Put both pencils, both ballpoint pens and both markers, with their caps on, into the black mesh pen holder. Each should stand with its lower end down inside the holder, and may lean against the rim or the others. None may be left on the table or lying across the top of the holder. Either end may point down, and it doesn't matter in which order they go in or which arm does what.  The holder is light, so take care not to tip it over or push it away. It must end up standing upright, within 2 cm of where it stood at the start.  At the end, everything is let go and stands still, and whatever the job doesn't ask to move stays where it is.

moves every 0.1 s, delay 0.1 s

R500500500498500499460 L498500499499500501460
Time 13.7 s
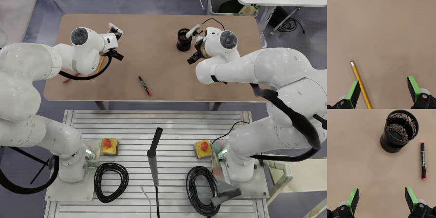C566 R544747438479586546576484563081e596636319 L438750441518587546586509449081e393637320

R499500499497501498460 L495501499497501502460
R489501498490503495460 L481503496491503506460
R480503495484505493461 L468503493486505510460
R464503492480505491470 L457504490483506513469
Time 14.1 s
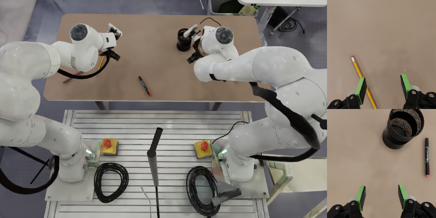C566 R540748436487593534577488562050e594636322 L431752439512593534583509444052e392637320

R456504490480505490480 L455505489482506514478
R448507487481506490489 L453509489480506514487
R446507488482506491500 L453508491480506515500
R446508487483505492500 L453509492479506515500
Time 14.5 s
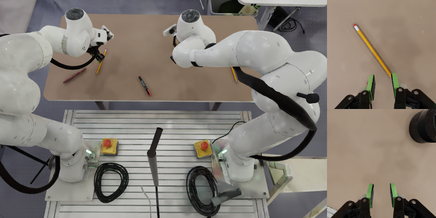C566 R520752429502600507581494559030e585639337 L411756433494600505575508435030e392638325

R445507487483504492500 L454510490479507516500
R445507487484504492500 L461511493480507515500
R445507487485504492500 L468512494481506514500
R446509488486504493500 L484508498487504509500
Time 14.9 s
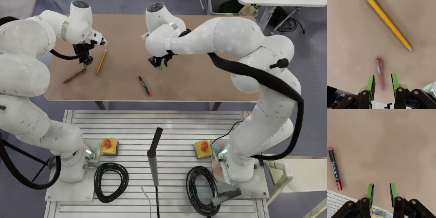C566 R497756421513598483584498555030e572650357 L394761428473593477567501426030e395640337

R446509488487504493500 L494504501493502505500
R452509490488504494500
R457509490489503495500 L499498498
R474506495494502497500
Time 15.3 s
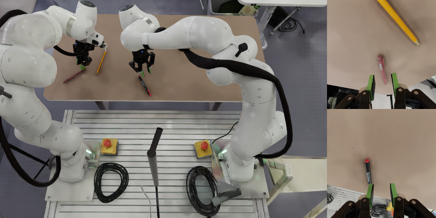C566 R477761415520592466586500550030e558665370 L393762428468590472566499425030e396641344

R487504499497501499500
hold
hold
hold
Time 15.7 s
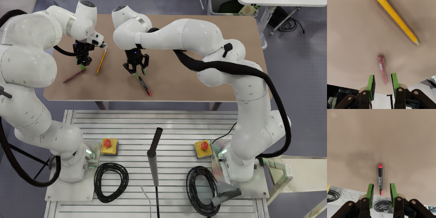C566 R474762415521591463587500550030e553672372 L393762428468590472566499425030e396641344

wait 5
R499506499
R499513499500501500500
R498519500500502500500
R499519500
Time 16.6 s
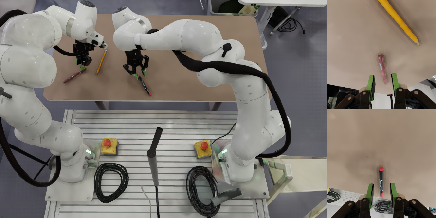C566 R473767415521590462587500549030e553673373 L393762428468591472566500425030e396641344

R499513500
R500509500
R500506501
R500506501
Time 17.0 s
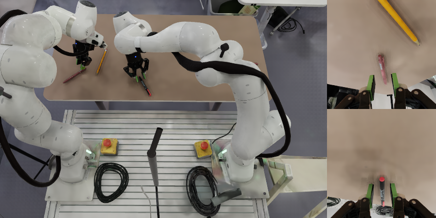C566 R473771415520590462588500548030e552674374 L393762428468591472566500425030e396641344

R500505500
R500504500
R501502500501501500470
R501502501501501500470
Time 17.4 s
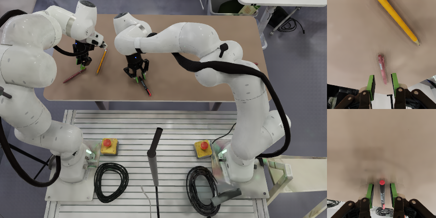C566 R473772415520590462588500548027e552675374 L393762428468591472566500425030e396641344

R500502500501500500473
R499502499500500500482
R499503499500500500490
R500503500500500500491
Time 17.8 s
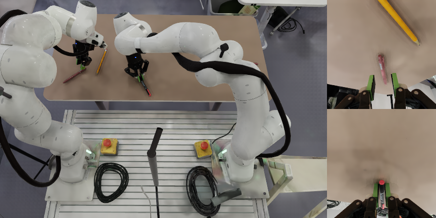C566 R473772415520590463588500548009e553673373 L393762428468591472566500425030e396641344

R500503500500500500491
R500503500
R500503500
R500503500
R500497500
R500492500
R505470505502501500491
R511450510504503499491
R522441520507505499491
R529447526509507499491
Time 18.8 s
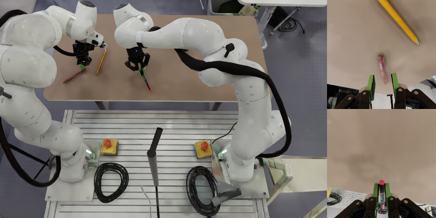C566 R477754420519593467590497544009e557667370 L393762428468591472566500425030e396641344

R536458534512509498491
R539460536514510497491
R540466538516511497491
R541470539517513498491
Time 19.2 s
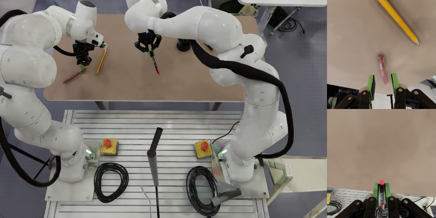C566 R492737436518597483595487528009e565657364 L393762428468591472566500425030e396641344

R542475540519514498491
R542476540519514497491
R541479539521514496491
R541481540522515496491
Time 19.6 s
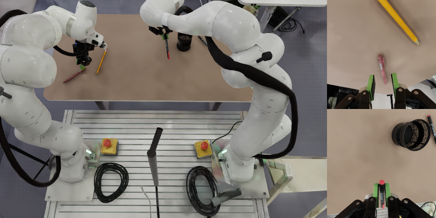C566 R509726454520598507598480501009e573649358 L393762428468591472566500425030e396641344

R540484537523516497491
R538486536524518497491
R534488533525518496491
R529490528524517496491
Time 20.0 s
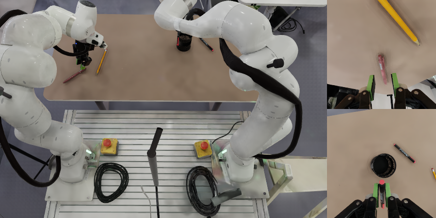C566 R525720471530589534593481468009e577645353 L393762428468591472566500425030e396641344

R523492522524517496491
R520493519525518496491
R512495512523516496491
R507497507520514496491
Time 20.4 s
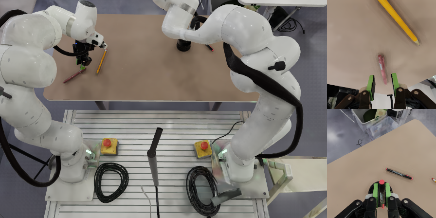C566 R533717479544572553581493441009e576645352 L393762428468591472566500425030e396641344

R505497503513510498491
R502498502507505499491
R501497501503502500491
R501497501
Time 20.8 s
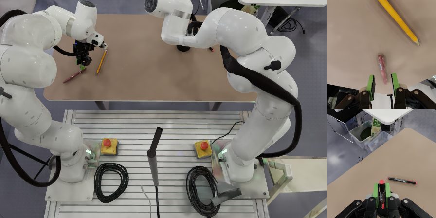C566 R534716480551565557574500433009e575646352 L393762428468591472566500425030e396641344

hold
hold
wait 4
R500508500
R500516499
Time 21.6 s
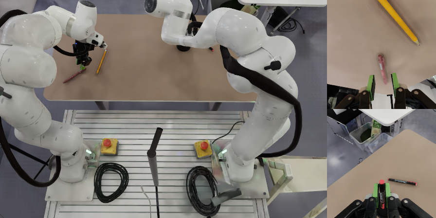C566 R534717480551564557574500433009e574646353 L393762428468591472566500425030e396641344

R500531499
R499538500
R499541500
R499540500
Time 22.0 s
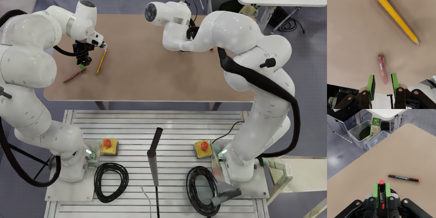C566 R534732480552564557574500433009e572648355 L393762428468591472566500425030e396641344

R500531499
R500526499
R500515500
R500510500
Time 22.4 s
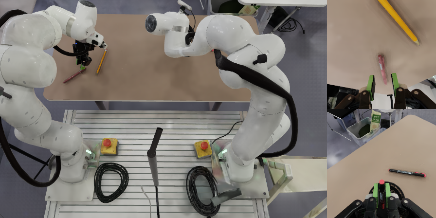C566 R534743479551564557574500433009e570650358 L393762428468591472566500425030e396641344

R500504500500499500514
R500502500500499500512
R500501500500500500512
hold
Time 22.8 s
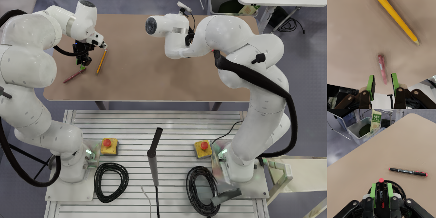C566 R534744479551564557574500433022e570651359 L393762428468591472566500425030e396641344

hold
hold
R499499499500502502500
R498497498500504504500
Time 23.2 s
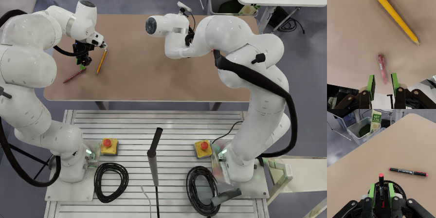C566 R534744479551564557574501432022e570650359 L393762428468591472566500425030e396641344

R499490494500511511500
R500485490501517517500
R507482489500520521500
R512486488500522522500
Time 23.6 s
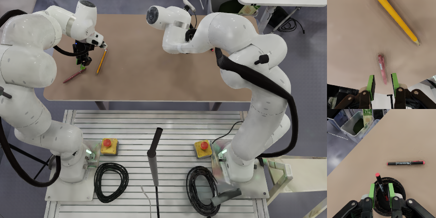C566 R534738476547575547554517418022e573648357 L393762428468591472566500425030e396641344

R520492490501523523500
R523495490501523524500
R528500491501522524508
R530502492501522523508
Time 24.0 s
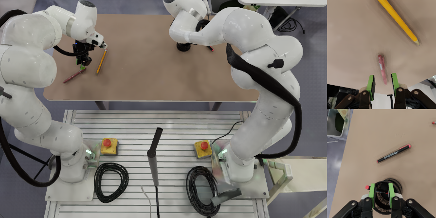C566 R544735473532589533513530406023e581644352 L393762428468591472566500425030e396641344

R531508492502523523506
R531511493502522523500
R531515494502521523500
R530519495502522523500
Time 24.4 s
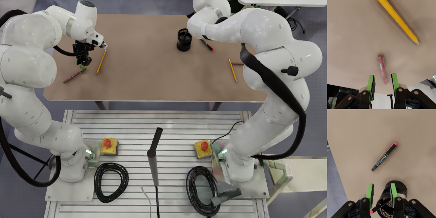C566 R558739471511596527470529409030e588641347 L393762428468591472566500425030e396641344

R525524496502521523500
R522527497502521522500
R516529497502519521500
R512531498502518520500
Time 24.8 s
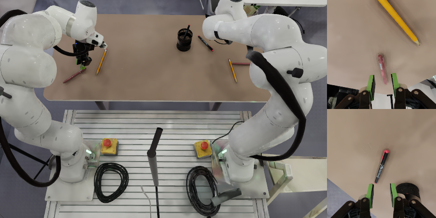C566 R568750470489595529435515426030e592640347 L393762428468591472566500425030e396641344

R506530500502515517500
R503527501501513514500
R499515501501508509500
R500508500501503504500
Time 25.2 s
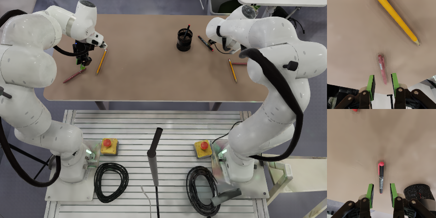C566 R570761470476591533420501440030e591642351 L393762428468591472566500425030e396641344

R499501499
hold
hold
hold
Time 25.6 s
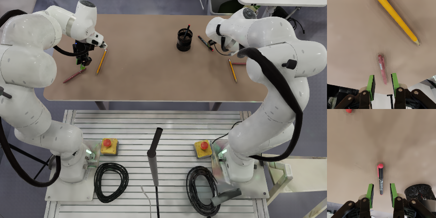C566 R570762470475591533420500441030e591642352 L393762428468591472566500425030e396641344

hold
R501507500
R501514500
R502520501
R501520501
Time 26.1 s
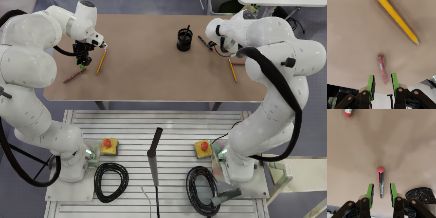C566 R571767470476591533420500441030e590643354 L393762428468591472566500425030e396641344

R500515502
R500511502
R499505502
R499502501
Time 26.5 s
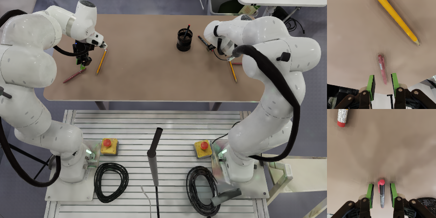C566 R571772470475591533420500441030e589645357 L393762428468591472566500425030e396641344

R499501501500500501470
R500501501500500501470
R500501501500500500473
R499500501500500500483
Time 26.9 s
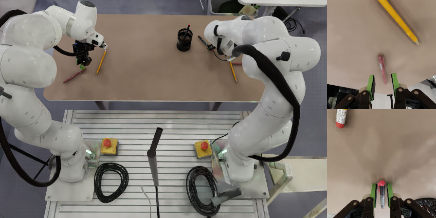C566 R571772470475591534419500441010e589645358 L393762428468591472566500425030e396641344

R499501501500500500490
R500501501500500500490
R501496500500500499490
R501491500
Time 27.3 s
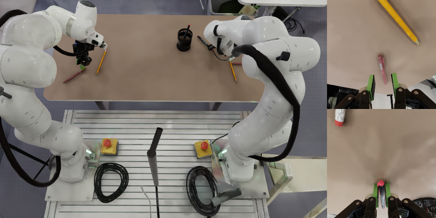C566 R571772470475591534420500441010e590644356 L393762428468591472566500425030e396641344

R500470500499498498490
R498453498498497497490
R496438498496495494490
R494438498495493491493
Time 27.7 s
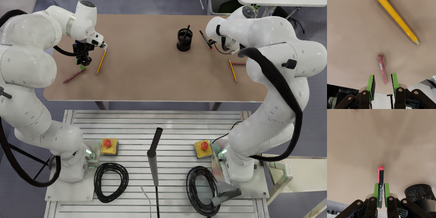C566 R570754470478592531423503436000e591641349 L393762428468591472566500425030e396641344

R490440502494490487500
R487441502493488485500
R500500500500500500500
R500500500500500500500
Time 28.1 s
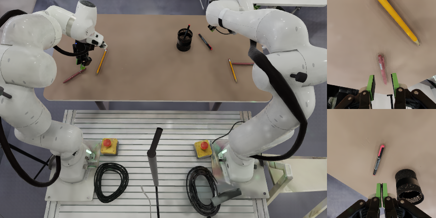C566 R564734471487596523430507429000e593639343 L393762428468591472566500425030e396641344

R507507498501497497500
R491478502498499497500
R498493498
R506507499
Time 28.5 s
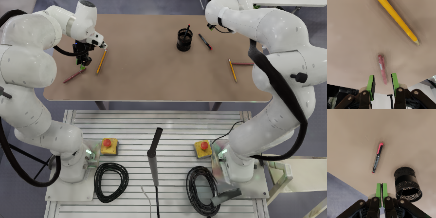C566 R565734471489597523432509427000e593639343 L393762428468591472566500425030e396641344

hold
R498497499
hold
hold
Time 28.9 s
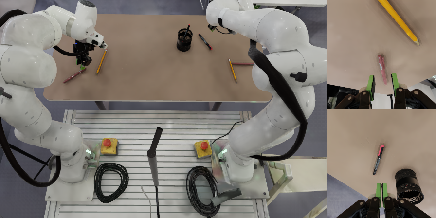C566 R566735471489597523432509427000e593639343 L393762428468591472566500425030e396641344

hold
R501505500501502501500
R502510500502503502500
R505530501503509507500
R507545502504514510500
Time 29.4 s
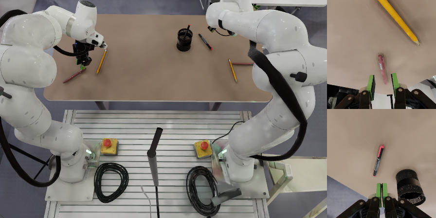C566 R566740471486596525427507432000e593640345 L393762428468591472566500425030e396641344

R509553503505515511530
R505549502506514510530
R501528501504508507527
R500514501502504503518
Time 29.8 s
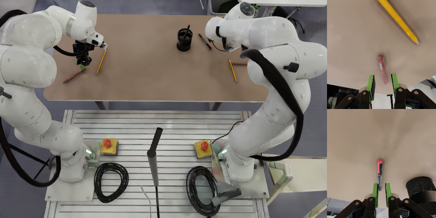C566 R570761471479591534415500448020e591641350 L393762428468591472566500425030e396641344

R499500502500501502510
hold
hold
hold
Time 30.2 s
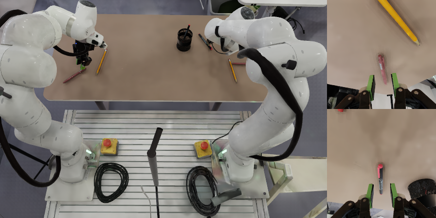C566 R570761471478591535414499449030e591642351 L393762428468591472566500425030e396641344

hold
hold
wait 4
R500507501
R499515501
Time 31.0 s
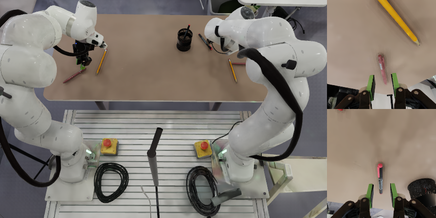C566 R569761471477591534414498448030e590642353 L393762428468591472566500425030e396641344

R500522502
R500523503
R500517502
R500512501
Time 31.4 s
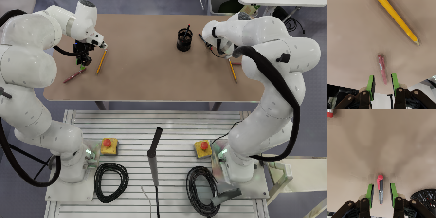C566 R569770472478591534414498448030e589645357 L393762428468591472566500425030e396641344

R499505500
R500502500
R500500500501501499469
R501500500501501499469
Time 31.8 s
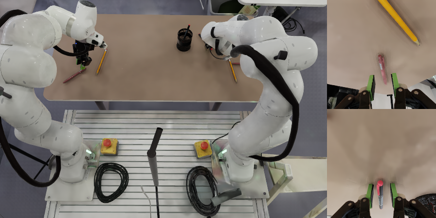C566 R569772472478591535414499449028e588645359 L393762428468591472566500425030e396641344

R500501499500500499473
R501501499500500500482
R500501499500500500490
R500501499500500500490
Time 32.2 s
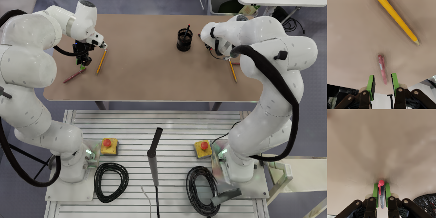C566 R569772472478591535414499449010e588645358 L393762428468591472566500425030e396641344

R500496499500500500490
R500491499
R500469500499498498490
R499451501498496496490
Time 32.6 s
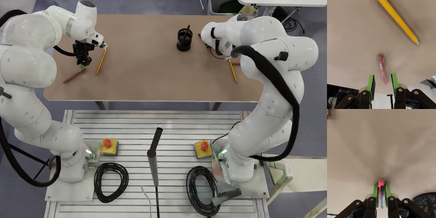C566 R569768472479591535415500448010e589644355 L393762428468591472566500425030e396641344

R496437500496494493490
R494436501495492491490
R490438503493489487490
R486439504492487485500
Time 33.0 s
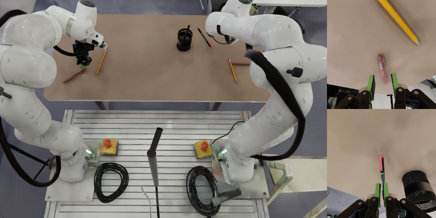C566 R566741472487596526423507436000e591640346 L393762428468591472566500425030e396641344

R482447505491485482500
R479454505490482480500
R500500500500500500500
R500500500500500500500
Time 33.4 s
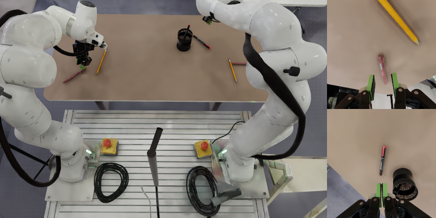C566 R558725473502599516435513425000e589641347 L393762428468591472566500425030e396641344

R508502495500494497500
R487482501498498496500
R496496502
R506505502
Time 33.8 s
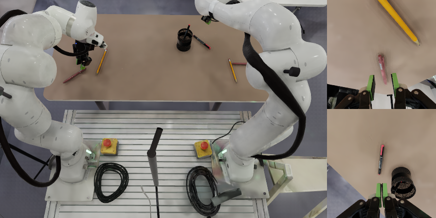C566 R561726472504599515439515422000e589641347 L393762428468591472566500425030e396641344

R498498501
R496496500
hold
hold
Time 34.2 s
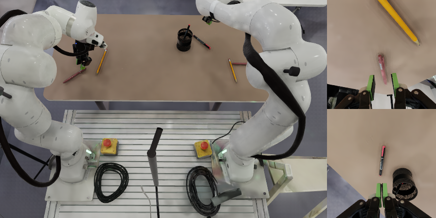C566 R560725472504599516439515422000e589641347 L393762428468591472566500425030e396641344

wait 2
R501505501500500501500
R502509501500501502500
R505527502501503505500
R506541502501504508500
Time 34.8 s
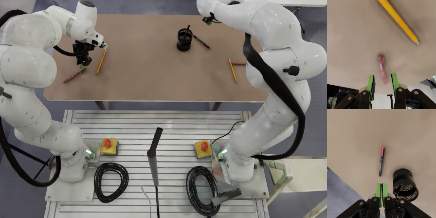C566 R561730472500599516437512423000e589641349 L393762428468591472566500425030e396641344

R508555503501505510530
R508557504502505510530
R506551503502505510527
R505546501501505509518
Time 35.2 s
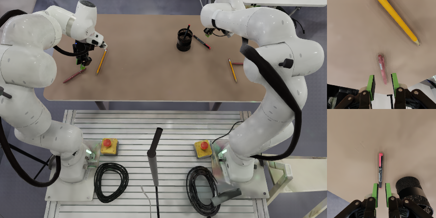C566 R564753473488598517430504429021e589643354 L393762428468591472566500425030e396641344

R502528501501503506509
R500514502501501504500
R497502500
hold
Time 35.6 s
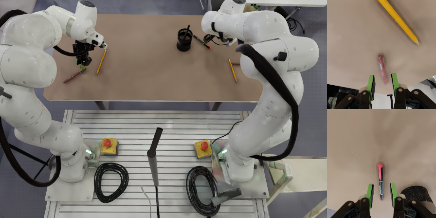C566 R565761474482597518428499431030e588645358 L393762428468591472566500425030e396641344

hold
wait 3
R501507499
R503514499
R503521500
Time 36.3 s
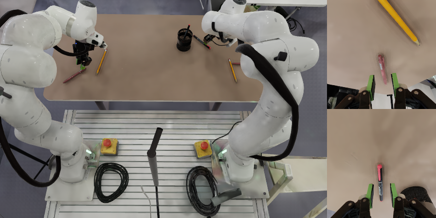C566 R566764473482597518428499431030e588646359 L393762428468591472566500425030e396641344

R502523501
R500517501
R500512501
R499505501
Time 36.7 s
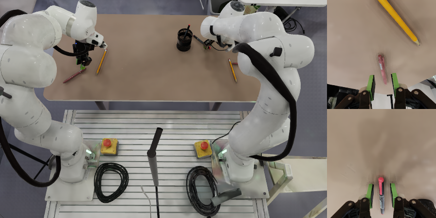C566 R566771473482597518428499431030e587647362 L393762428468591472566500425030e396641344

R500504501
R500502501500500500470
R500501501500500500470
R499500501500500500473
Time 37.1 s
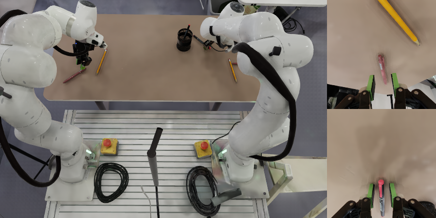C566 R566772473482597518428499431018e587648362 L393762428468591472566500425030e396641344

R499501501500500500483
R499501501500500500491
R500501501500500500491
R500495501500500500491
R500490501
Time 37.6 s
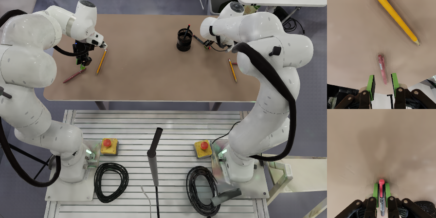C566 R566772473482597518428499431009e587647361 L393762428468591472566500425030e396641344

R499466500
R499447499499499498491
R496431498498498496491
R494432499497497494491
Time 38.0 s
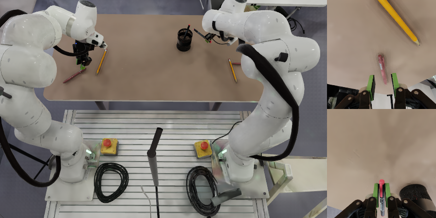C566 R565752474483597517429500430009e589644355 L393762428468591472566500425030e396641344

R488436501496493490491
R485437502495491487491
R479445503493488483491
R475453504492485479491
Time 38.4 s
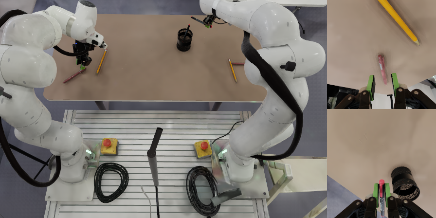C566 R558726473499599510441508420009e586644353 L393762428468591472566500425030e396641344

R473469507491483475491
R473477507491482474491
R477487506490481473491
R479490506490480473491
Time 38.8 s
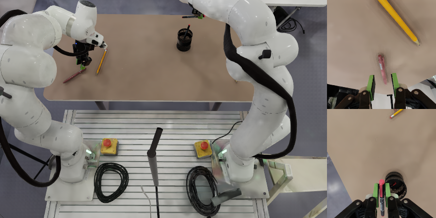C566 R546716475535594502470513405009e573653364 L393762428468591472566500425030e396641344

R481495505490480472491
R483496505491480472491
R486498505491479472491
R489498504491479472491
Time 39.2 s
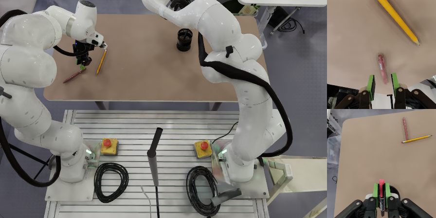C566 R538717476569572507506504400009e558668372 L393762428468591472566500425030e396641344

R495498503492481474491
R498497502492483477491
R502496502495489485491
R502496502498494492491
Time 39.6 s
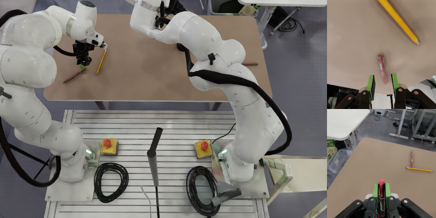C566 R536717477585548520529488405009e549674371 L393762428468591472566500425030e396641344

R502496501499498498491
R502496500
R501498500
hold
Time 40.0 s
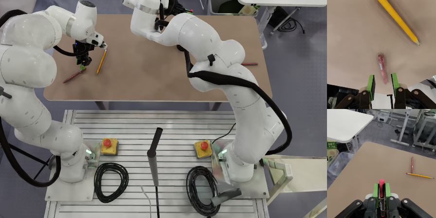C566 R536716477586547521530486406009e549673370 L393762428468591472566500425030e396641344

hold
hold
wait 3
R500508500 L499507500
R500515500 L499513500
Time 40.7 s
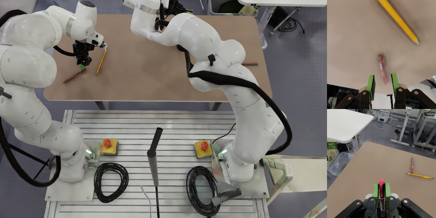C566 R536717477586547521530486406009e549674370 L393762428468590472566499425030e396642344

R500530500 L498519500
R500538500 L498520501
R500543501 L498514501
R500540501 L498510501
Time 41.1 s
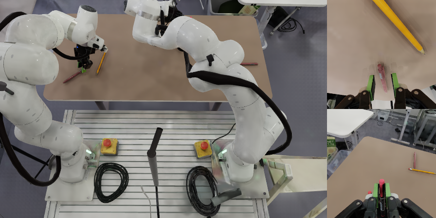C566 R536732477586547521530486406009e548675371 L392770427469591471566499425030e397642347

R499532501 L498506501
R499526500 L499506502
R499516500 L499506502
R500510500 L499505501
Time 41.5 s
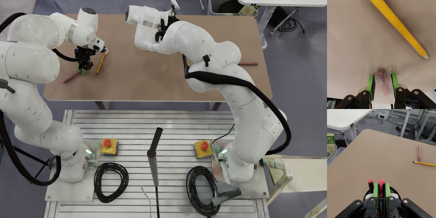C566 R536743477586547521530486406009e547678372 L392772427469591471566499425030e397643348

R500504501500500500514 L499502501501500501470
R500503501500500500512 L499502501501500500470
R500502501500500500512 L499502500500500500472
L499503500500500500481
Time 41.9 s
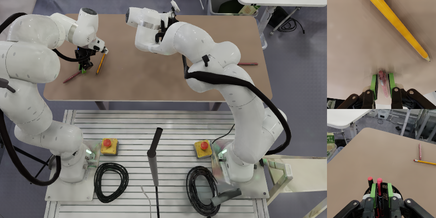C566 R536744477586547521530486406021e547679372 L392772427468591472566500425010e397643348

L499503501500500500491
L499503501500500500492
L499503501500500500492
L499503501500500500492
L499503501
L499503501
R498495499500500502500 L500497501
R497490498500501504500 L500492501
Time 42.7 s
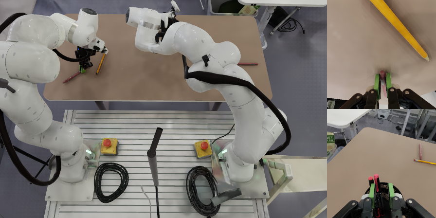C566 R536744477586547521530486406021e549677372 L392772427468591472566500425008e397643347

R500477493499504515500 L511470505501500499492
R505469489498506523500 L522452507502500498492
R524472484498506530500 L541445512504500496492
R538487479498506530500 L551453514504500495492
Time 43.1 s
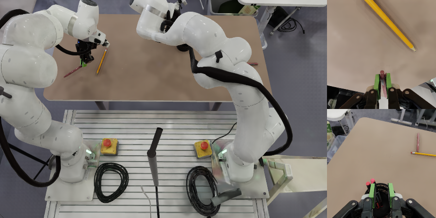C566 R538732474569571514526493404021e559664367 L401755431471593476566501425008e397641343

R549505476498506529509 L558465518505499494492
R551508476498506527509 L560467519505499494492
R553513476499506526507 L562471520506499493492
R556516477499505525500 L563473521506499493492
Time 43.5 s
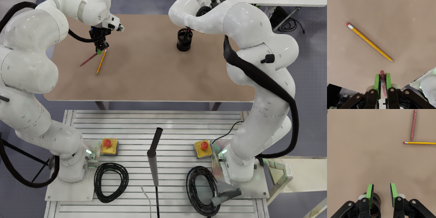C566 R560733465537593505517499402030e581645354 L426741440481597485567501426008e400641342

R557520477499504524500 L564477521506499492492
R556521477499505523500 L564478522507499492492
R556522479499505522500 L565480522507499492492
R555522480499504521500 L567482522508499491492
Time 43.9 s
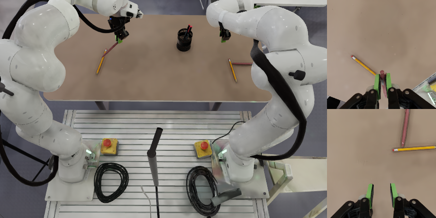C566 R583740458509600502511501401030e593639344 L450732448491599494568502426008e404643346

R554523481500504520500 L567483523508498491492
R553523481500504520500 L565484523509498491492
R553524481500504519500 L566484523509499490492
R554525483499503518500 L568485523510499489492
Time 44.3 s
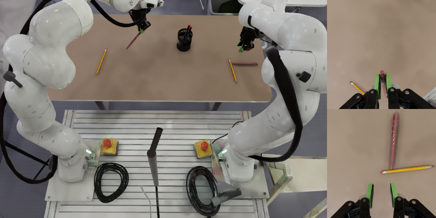C566 R610751449477597500502501400030e601639343 L482724460507599509569502428008e411647353

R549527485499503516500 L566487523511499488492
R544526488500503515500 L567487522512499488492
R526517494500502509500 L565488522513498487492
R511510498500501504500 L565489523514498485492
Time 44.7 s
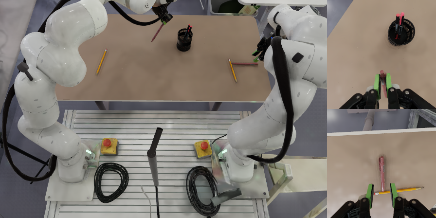C566 R629762443458591500498499400030e604642351 L510719470524593527571502430008e418652358

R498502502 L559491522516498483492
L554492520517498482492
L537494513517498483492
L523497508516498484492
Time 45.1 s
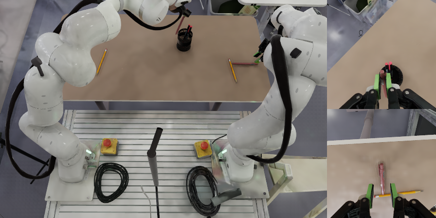C566 R628762444458591500498499400030e605643353 L533715478545575549573500432008e424656361

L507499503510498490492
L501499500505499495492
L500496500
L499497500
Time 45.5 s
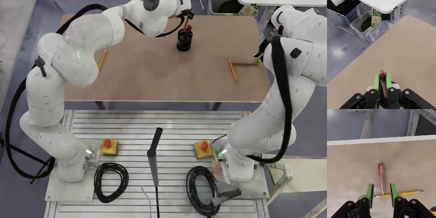C566 R629762444458591500498499400030e605643353 L535714479552564557574499433008e425657361

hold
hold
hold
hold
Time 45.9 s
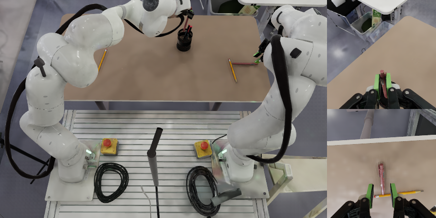C566 R628762444458591500498499400030e605643353 L534715479551565557574499433008e425657361

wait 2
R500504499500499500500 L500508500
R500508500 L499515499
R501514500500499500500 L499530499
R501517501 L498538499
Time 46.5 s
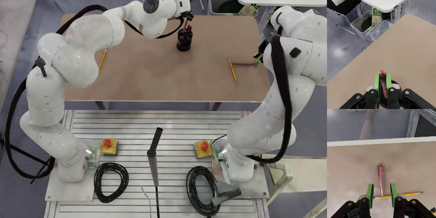C566 R629765443458591500499499400030e605643354 L534721479551565556574500433008e426658362

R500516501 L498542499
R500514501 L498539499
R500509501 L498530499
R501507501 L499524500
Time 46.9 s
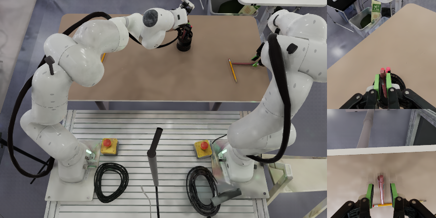C566 R629771443458591500499499400030e605645357 L533737478551565556574500433008e428661365

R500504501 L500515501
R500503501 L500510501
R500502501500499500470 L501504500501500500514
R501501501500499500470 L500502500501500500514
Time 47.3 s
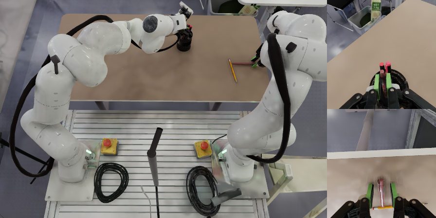C566 R628771444458591500500500400027e605645358 L533742478551565557574500433008e430663366

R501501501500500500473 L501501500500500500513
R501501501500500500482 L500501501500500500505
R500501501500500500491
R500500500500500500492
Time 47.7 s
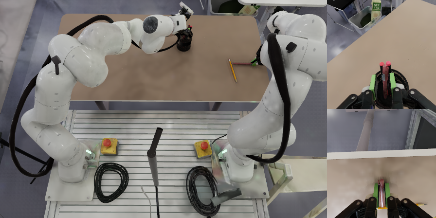C566 R629772444458591500500500400008e605645358 L533742478551564557574500433021e430663366

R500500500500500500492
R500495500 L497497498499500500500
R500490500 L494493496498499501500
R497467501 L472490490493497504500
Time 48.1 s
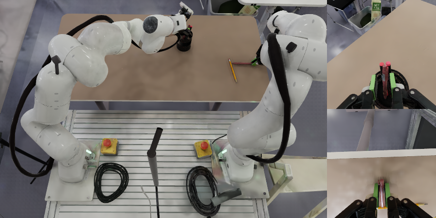C566 R629770444458591500500500400008e605644356 L532741478551565557575500433021e428661364

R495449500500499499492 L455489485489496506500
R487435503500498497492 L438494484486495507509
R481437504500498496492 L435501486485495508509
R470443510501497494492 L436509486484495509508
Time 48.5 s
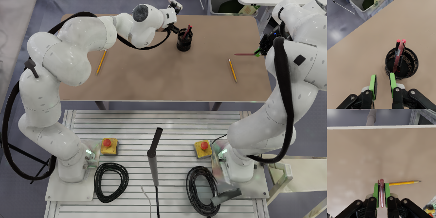C566 R623746446461592500502501400008e604640345 L509739472539579546580495440030e417652358

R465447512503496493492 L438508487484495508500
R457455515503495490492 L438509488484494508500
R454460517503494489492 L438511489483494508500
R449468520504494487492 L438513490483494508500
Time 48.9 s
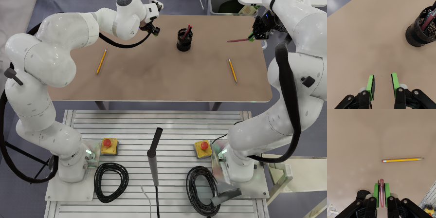C566 R606726453473596503511506401008e602637336 L482744467525593528586492450030e409647353

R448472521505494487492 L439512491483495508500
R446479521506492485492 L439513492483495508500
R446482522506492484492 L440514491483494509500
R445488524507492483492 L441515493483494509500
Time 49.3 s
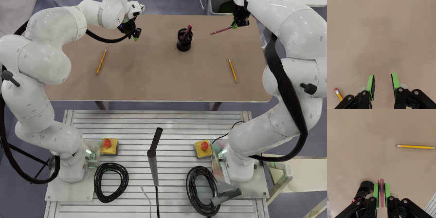C566 R581716462492599510525512404008e597637337 L455749463512599505591491461030e405647355

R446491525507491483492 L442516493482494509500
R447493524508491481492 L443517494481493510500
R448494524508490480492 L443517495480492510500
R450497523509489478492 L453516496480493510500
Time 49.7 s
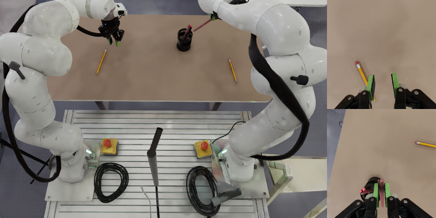C566 R557713471516596523544514411008e589640344 L430757459499598478596495473030e403652364

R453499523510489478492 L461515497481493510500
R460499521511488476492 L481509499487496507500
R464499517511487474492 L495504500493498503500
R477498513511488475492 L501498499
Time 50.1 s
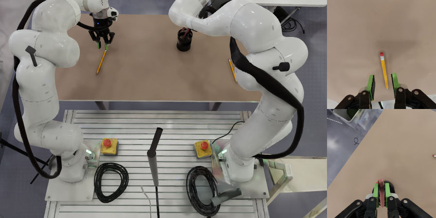C566 R538714479541581543564508424008e579644352 L419762458492591459598500480030e403660374

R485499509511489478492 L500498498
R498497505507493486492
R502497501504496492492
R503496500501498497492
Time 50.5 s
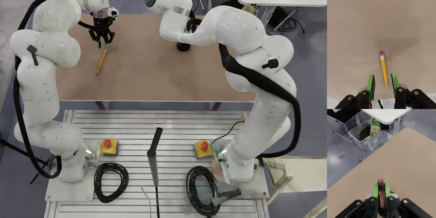C566 R533715482551566556574500433008e574646354 L419762458492590458598500481030e403661375

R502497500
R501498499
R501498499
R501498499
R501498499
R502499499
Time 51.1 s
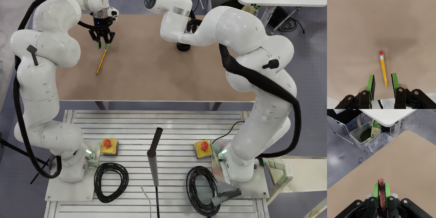C566 R534714482551565557574500433008e574646353 L419762458492590458598500481030e403660375

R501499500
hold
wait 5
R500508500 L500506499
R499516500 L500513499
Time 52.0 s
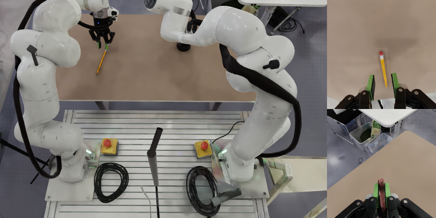C566 R534714482551565556574499433008e574646354 L419762458492590458598500481030e403661375

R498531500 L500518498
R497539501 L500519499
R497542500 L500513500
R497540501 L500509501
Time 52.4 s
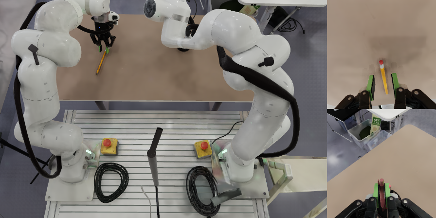C566 R533730481551565556574499433008e572649356 L419769457492590458598500481030e403662376

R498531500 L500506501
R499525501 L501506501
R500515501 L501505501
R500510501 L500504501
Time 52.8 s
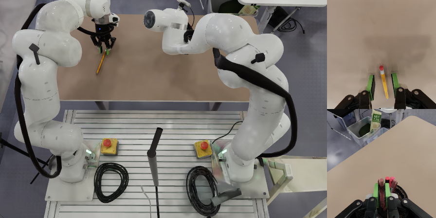C566 R532741481551565556574499433008e569651359 L419771457492591458598500481030e404662377

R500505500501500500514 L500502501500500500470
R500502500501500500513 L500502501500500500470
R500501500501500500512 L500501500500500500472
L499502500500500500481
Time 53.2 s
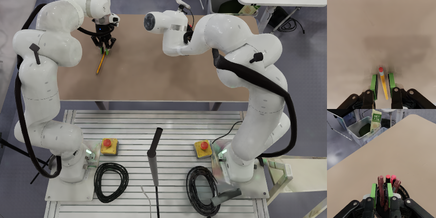C566 R532742481551565557574500433021e569652360 L419772457492591458598500481010e404662377

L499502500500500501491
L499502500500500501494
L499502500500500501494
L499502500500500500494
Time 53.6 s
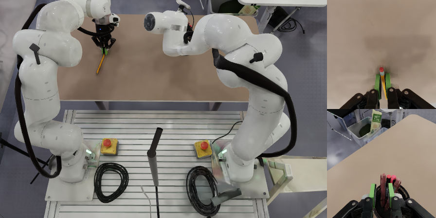C566 R532742481551564557574500433021e569651360 L419772457492591458598500481006e404662377

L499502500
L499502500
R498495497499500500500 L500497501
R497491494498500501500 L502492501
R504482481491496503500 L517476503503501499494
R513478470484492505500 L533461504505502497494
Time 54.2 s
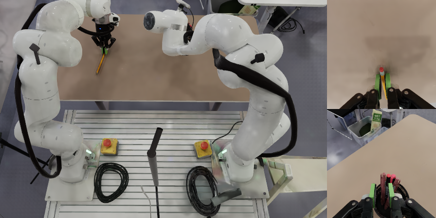C566 R532739479549567555576497435021e572649356 L421769458492591460598500480006e405661375

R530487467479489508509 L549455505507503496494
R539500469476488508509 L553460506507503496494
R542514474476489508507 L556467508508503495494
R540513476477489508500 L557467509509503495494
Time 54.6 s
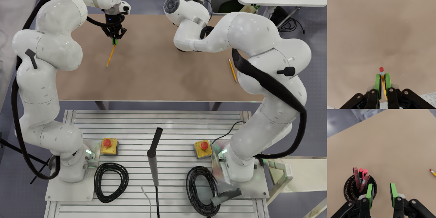C566 R547737466535587536586486451030e583641347 L443752462496596471597496475006e408657371

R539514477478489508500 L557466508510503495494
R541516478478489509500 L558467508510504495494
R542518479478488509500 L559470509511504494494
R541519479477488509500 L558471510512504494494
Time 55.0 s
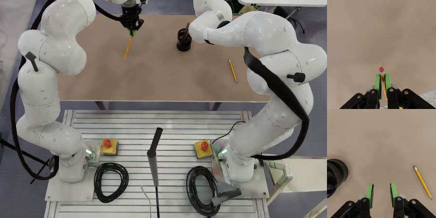C566 R566744457521597510594483471030e589640345 L468738466503599487594493468006e413657368

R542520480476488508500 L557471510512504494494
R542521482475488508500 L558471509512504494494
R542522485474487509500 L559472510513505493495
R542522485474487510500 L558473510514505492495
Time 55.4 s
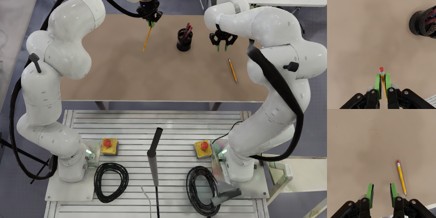C566 R585753448512596476599487495030e591644354 L493726470512599506591491459006e418657366

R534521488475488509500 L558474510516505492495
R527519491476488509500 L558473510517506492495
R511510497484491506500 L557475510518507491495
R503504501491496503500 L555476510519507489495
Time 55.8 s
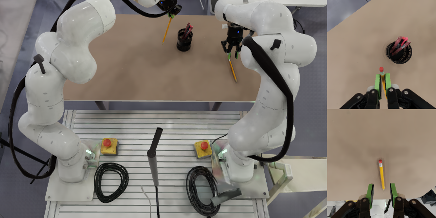C566 R598762444508585448599498513030e592651369 L518714475526592529585492448006e423658364

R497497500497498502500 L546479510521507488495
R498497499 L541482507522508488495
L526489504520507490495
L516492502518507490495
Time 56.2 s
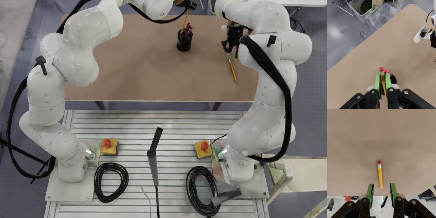C566 R598761444508584446599500515030e592654372 L536707479545574551577497437006e425658362

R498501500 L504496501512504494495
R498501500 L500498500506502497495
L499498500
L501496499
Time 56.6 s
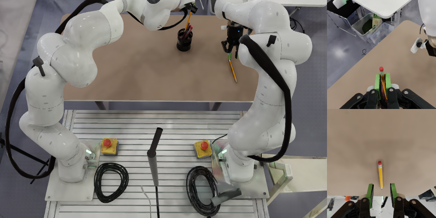C566 R597761444508584446599500515030e592654372 L537706479551565557574500433006e424657361

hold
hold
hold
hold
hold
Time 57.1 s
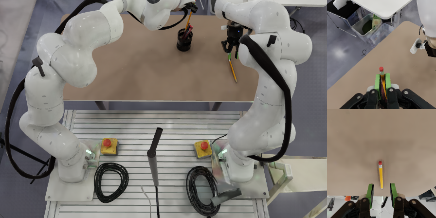C566 R597761444508584446599501515030e592654373 L537706479551565557574500433006e424657361

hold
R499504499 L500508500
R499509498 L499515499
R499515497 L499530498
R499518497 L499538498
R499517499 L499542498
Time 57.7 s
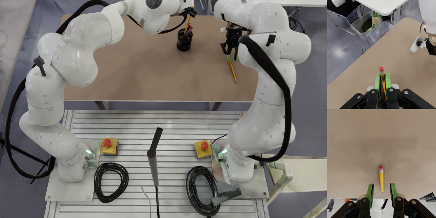C566 R597766443508583445599501515030e592655374 L537717478551565556574500433006e425658362

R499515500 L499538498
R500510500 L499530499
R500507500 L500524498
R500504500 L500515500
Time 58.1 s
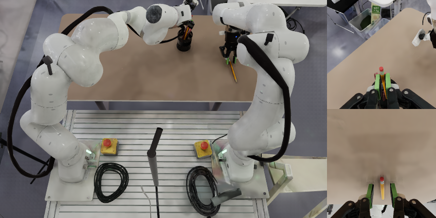C566 R597771443508583445599501515030e591656375 L537731477551565556574500433006e428660364

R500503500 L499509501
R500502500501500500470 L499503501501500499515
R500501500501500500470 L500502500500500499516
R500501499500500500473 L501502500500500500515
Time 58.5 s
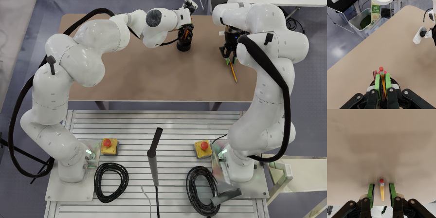C566 R597771443508584446599501515017e591657375 L536733477551564557574500433014e429661365

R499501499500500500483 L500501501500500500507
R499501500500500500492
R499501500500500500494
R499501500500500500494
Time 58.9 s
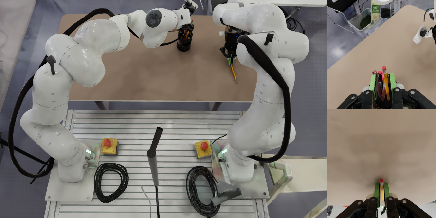C566 R597771443508584446599501515006e591656375 L536733477551565557574500433021e429661365

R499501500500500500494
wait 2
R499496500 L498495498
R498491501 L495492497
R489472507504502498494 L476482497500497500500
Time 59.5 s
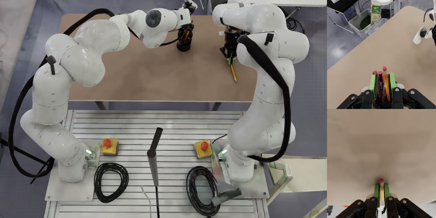C566 R596771443507584446599501515006e591655373 L536732477551564557574500433021e427659363

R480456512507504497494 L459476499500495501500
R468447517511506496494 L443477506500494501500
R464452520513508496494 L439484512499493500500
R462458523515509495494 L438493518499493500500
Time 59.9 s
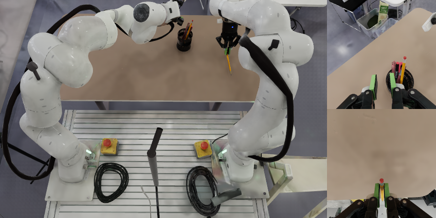C566 R584752451507591459600494506006e590650366 L515722480546564561580500440021e418652358

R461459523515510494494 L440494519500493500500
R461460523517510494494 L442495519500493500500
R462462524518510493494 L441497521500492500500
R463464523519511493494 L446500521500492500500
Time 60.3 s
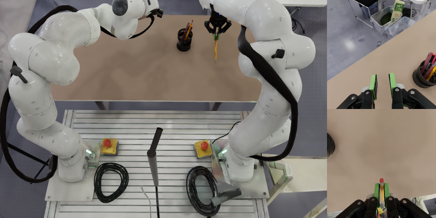C566 R566735461510598482599488488006e587646358 L488721489538564566587500450021e410648356

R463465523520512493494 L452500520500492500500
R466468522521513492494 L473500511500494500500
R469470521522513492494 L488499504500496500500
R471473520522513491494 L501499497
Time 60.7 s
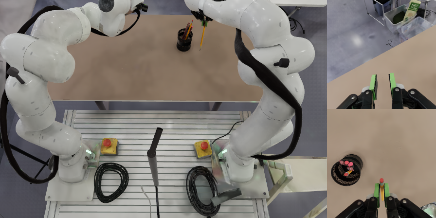C566 R550721470519598510593486465006e584644353 L475721495532564570591500458021e407647356

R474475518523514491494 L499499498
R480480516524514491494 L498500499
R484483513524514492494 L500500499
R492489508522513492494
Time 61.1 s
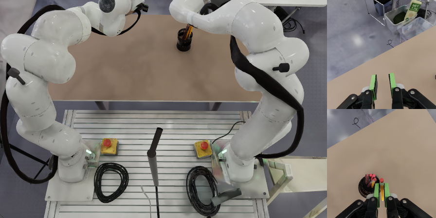C566 R540713477534586537582493443006e580643350 L475720495532564570591500458021e408647355

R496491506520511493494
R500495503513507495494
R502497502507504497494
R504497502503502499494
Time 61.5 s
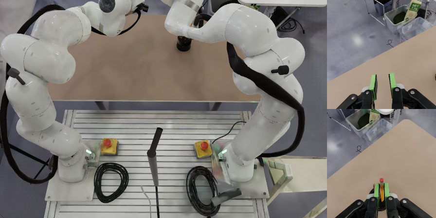C566 R538711478544575549574500433006e578643349 L475720495532564570591500458021e408647355

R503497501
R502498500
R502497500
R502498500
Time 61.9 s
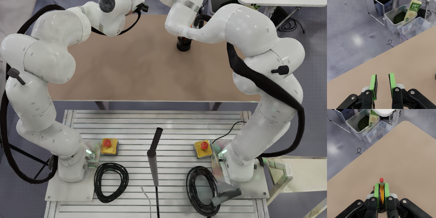C566 R538711478544575550574500433006e578643349 L475720495532564570591500459021e408647355

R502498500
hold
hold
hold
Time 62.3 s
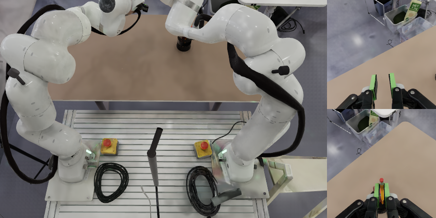C566 R539710478545574550574500433006e578643349 L475720495532564570591500459021e408647355

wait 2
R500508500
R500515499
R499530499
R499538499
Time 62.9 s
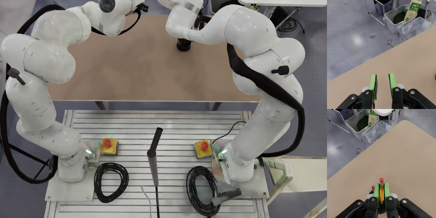C566 R539716477545574549574500433006e578643349 L475720495532564570591500459021e408647355

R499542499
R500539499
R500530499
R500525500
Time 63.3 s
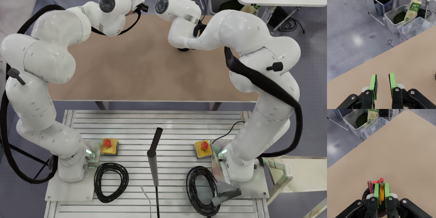C566 R539733476545574549574500433006e576645352 L475720495532564570591500459021e408647355

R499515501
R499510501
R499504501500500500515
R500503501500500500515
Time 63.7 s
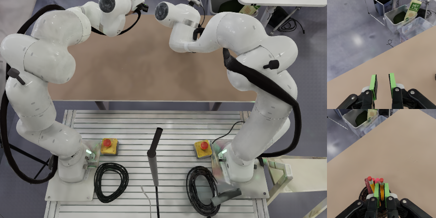C566 R539737476545574550574500433006e575646353 L475720495532564570591500459021e408647355

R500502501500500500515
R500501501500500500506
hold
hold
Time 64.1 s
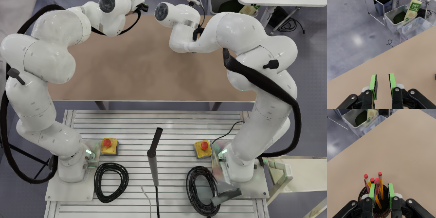C566 R539738476545574549574500433021e575646353 L475720495532564570591500459021e408647355

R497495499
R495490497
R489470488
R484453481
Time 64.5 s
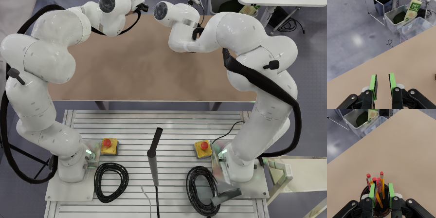C566 R537733475545574550574500433021e576645351 L475720495532564570591500459021e408647355

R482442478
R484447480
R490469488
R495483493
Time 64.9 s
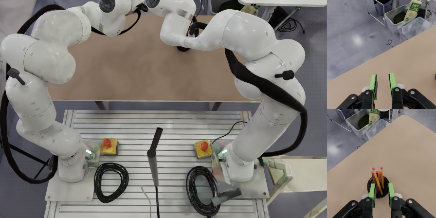C566 R531713468545574550574501433021e578642345 L475720495532564570591500459021e408647355

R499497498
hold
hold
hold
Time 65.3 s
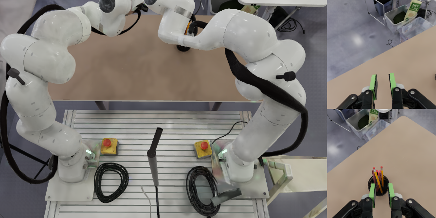C566 R530710467545574550574500433021e578642345 L475720495532564570591500459021e408647355

hold
hold
hold
hold
hold
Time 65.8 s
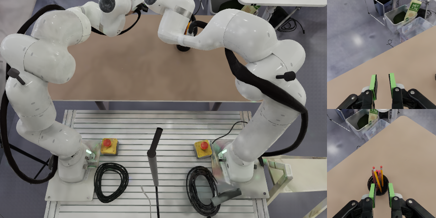C566 R530710467545574549574500433021e578642345 L475720495532564570591500459021e408647355

hold
hold
hold
hold
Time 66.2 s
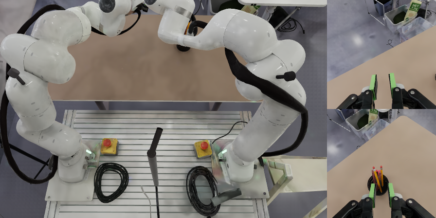C566 R530710467545574549574500433021e578642345 L475720495532564570591500459021e408647355

hold
hold
hold
hold
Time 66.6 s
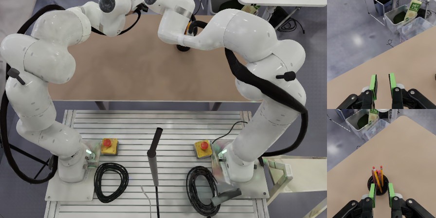C566 R530710467545574549574500433021e578642345 L475720495532564570591500459021e408647355

done
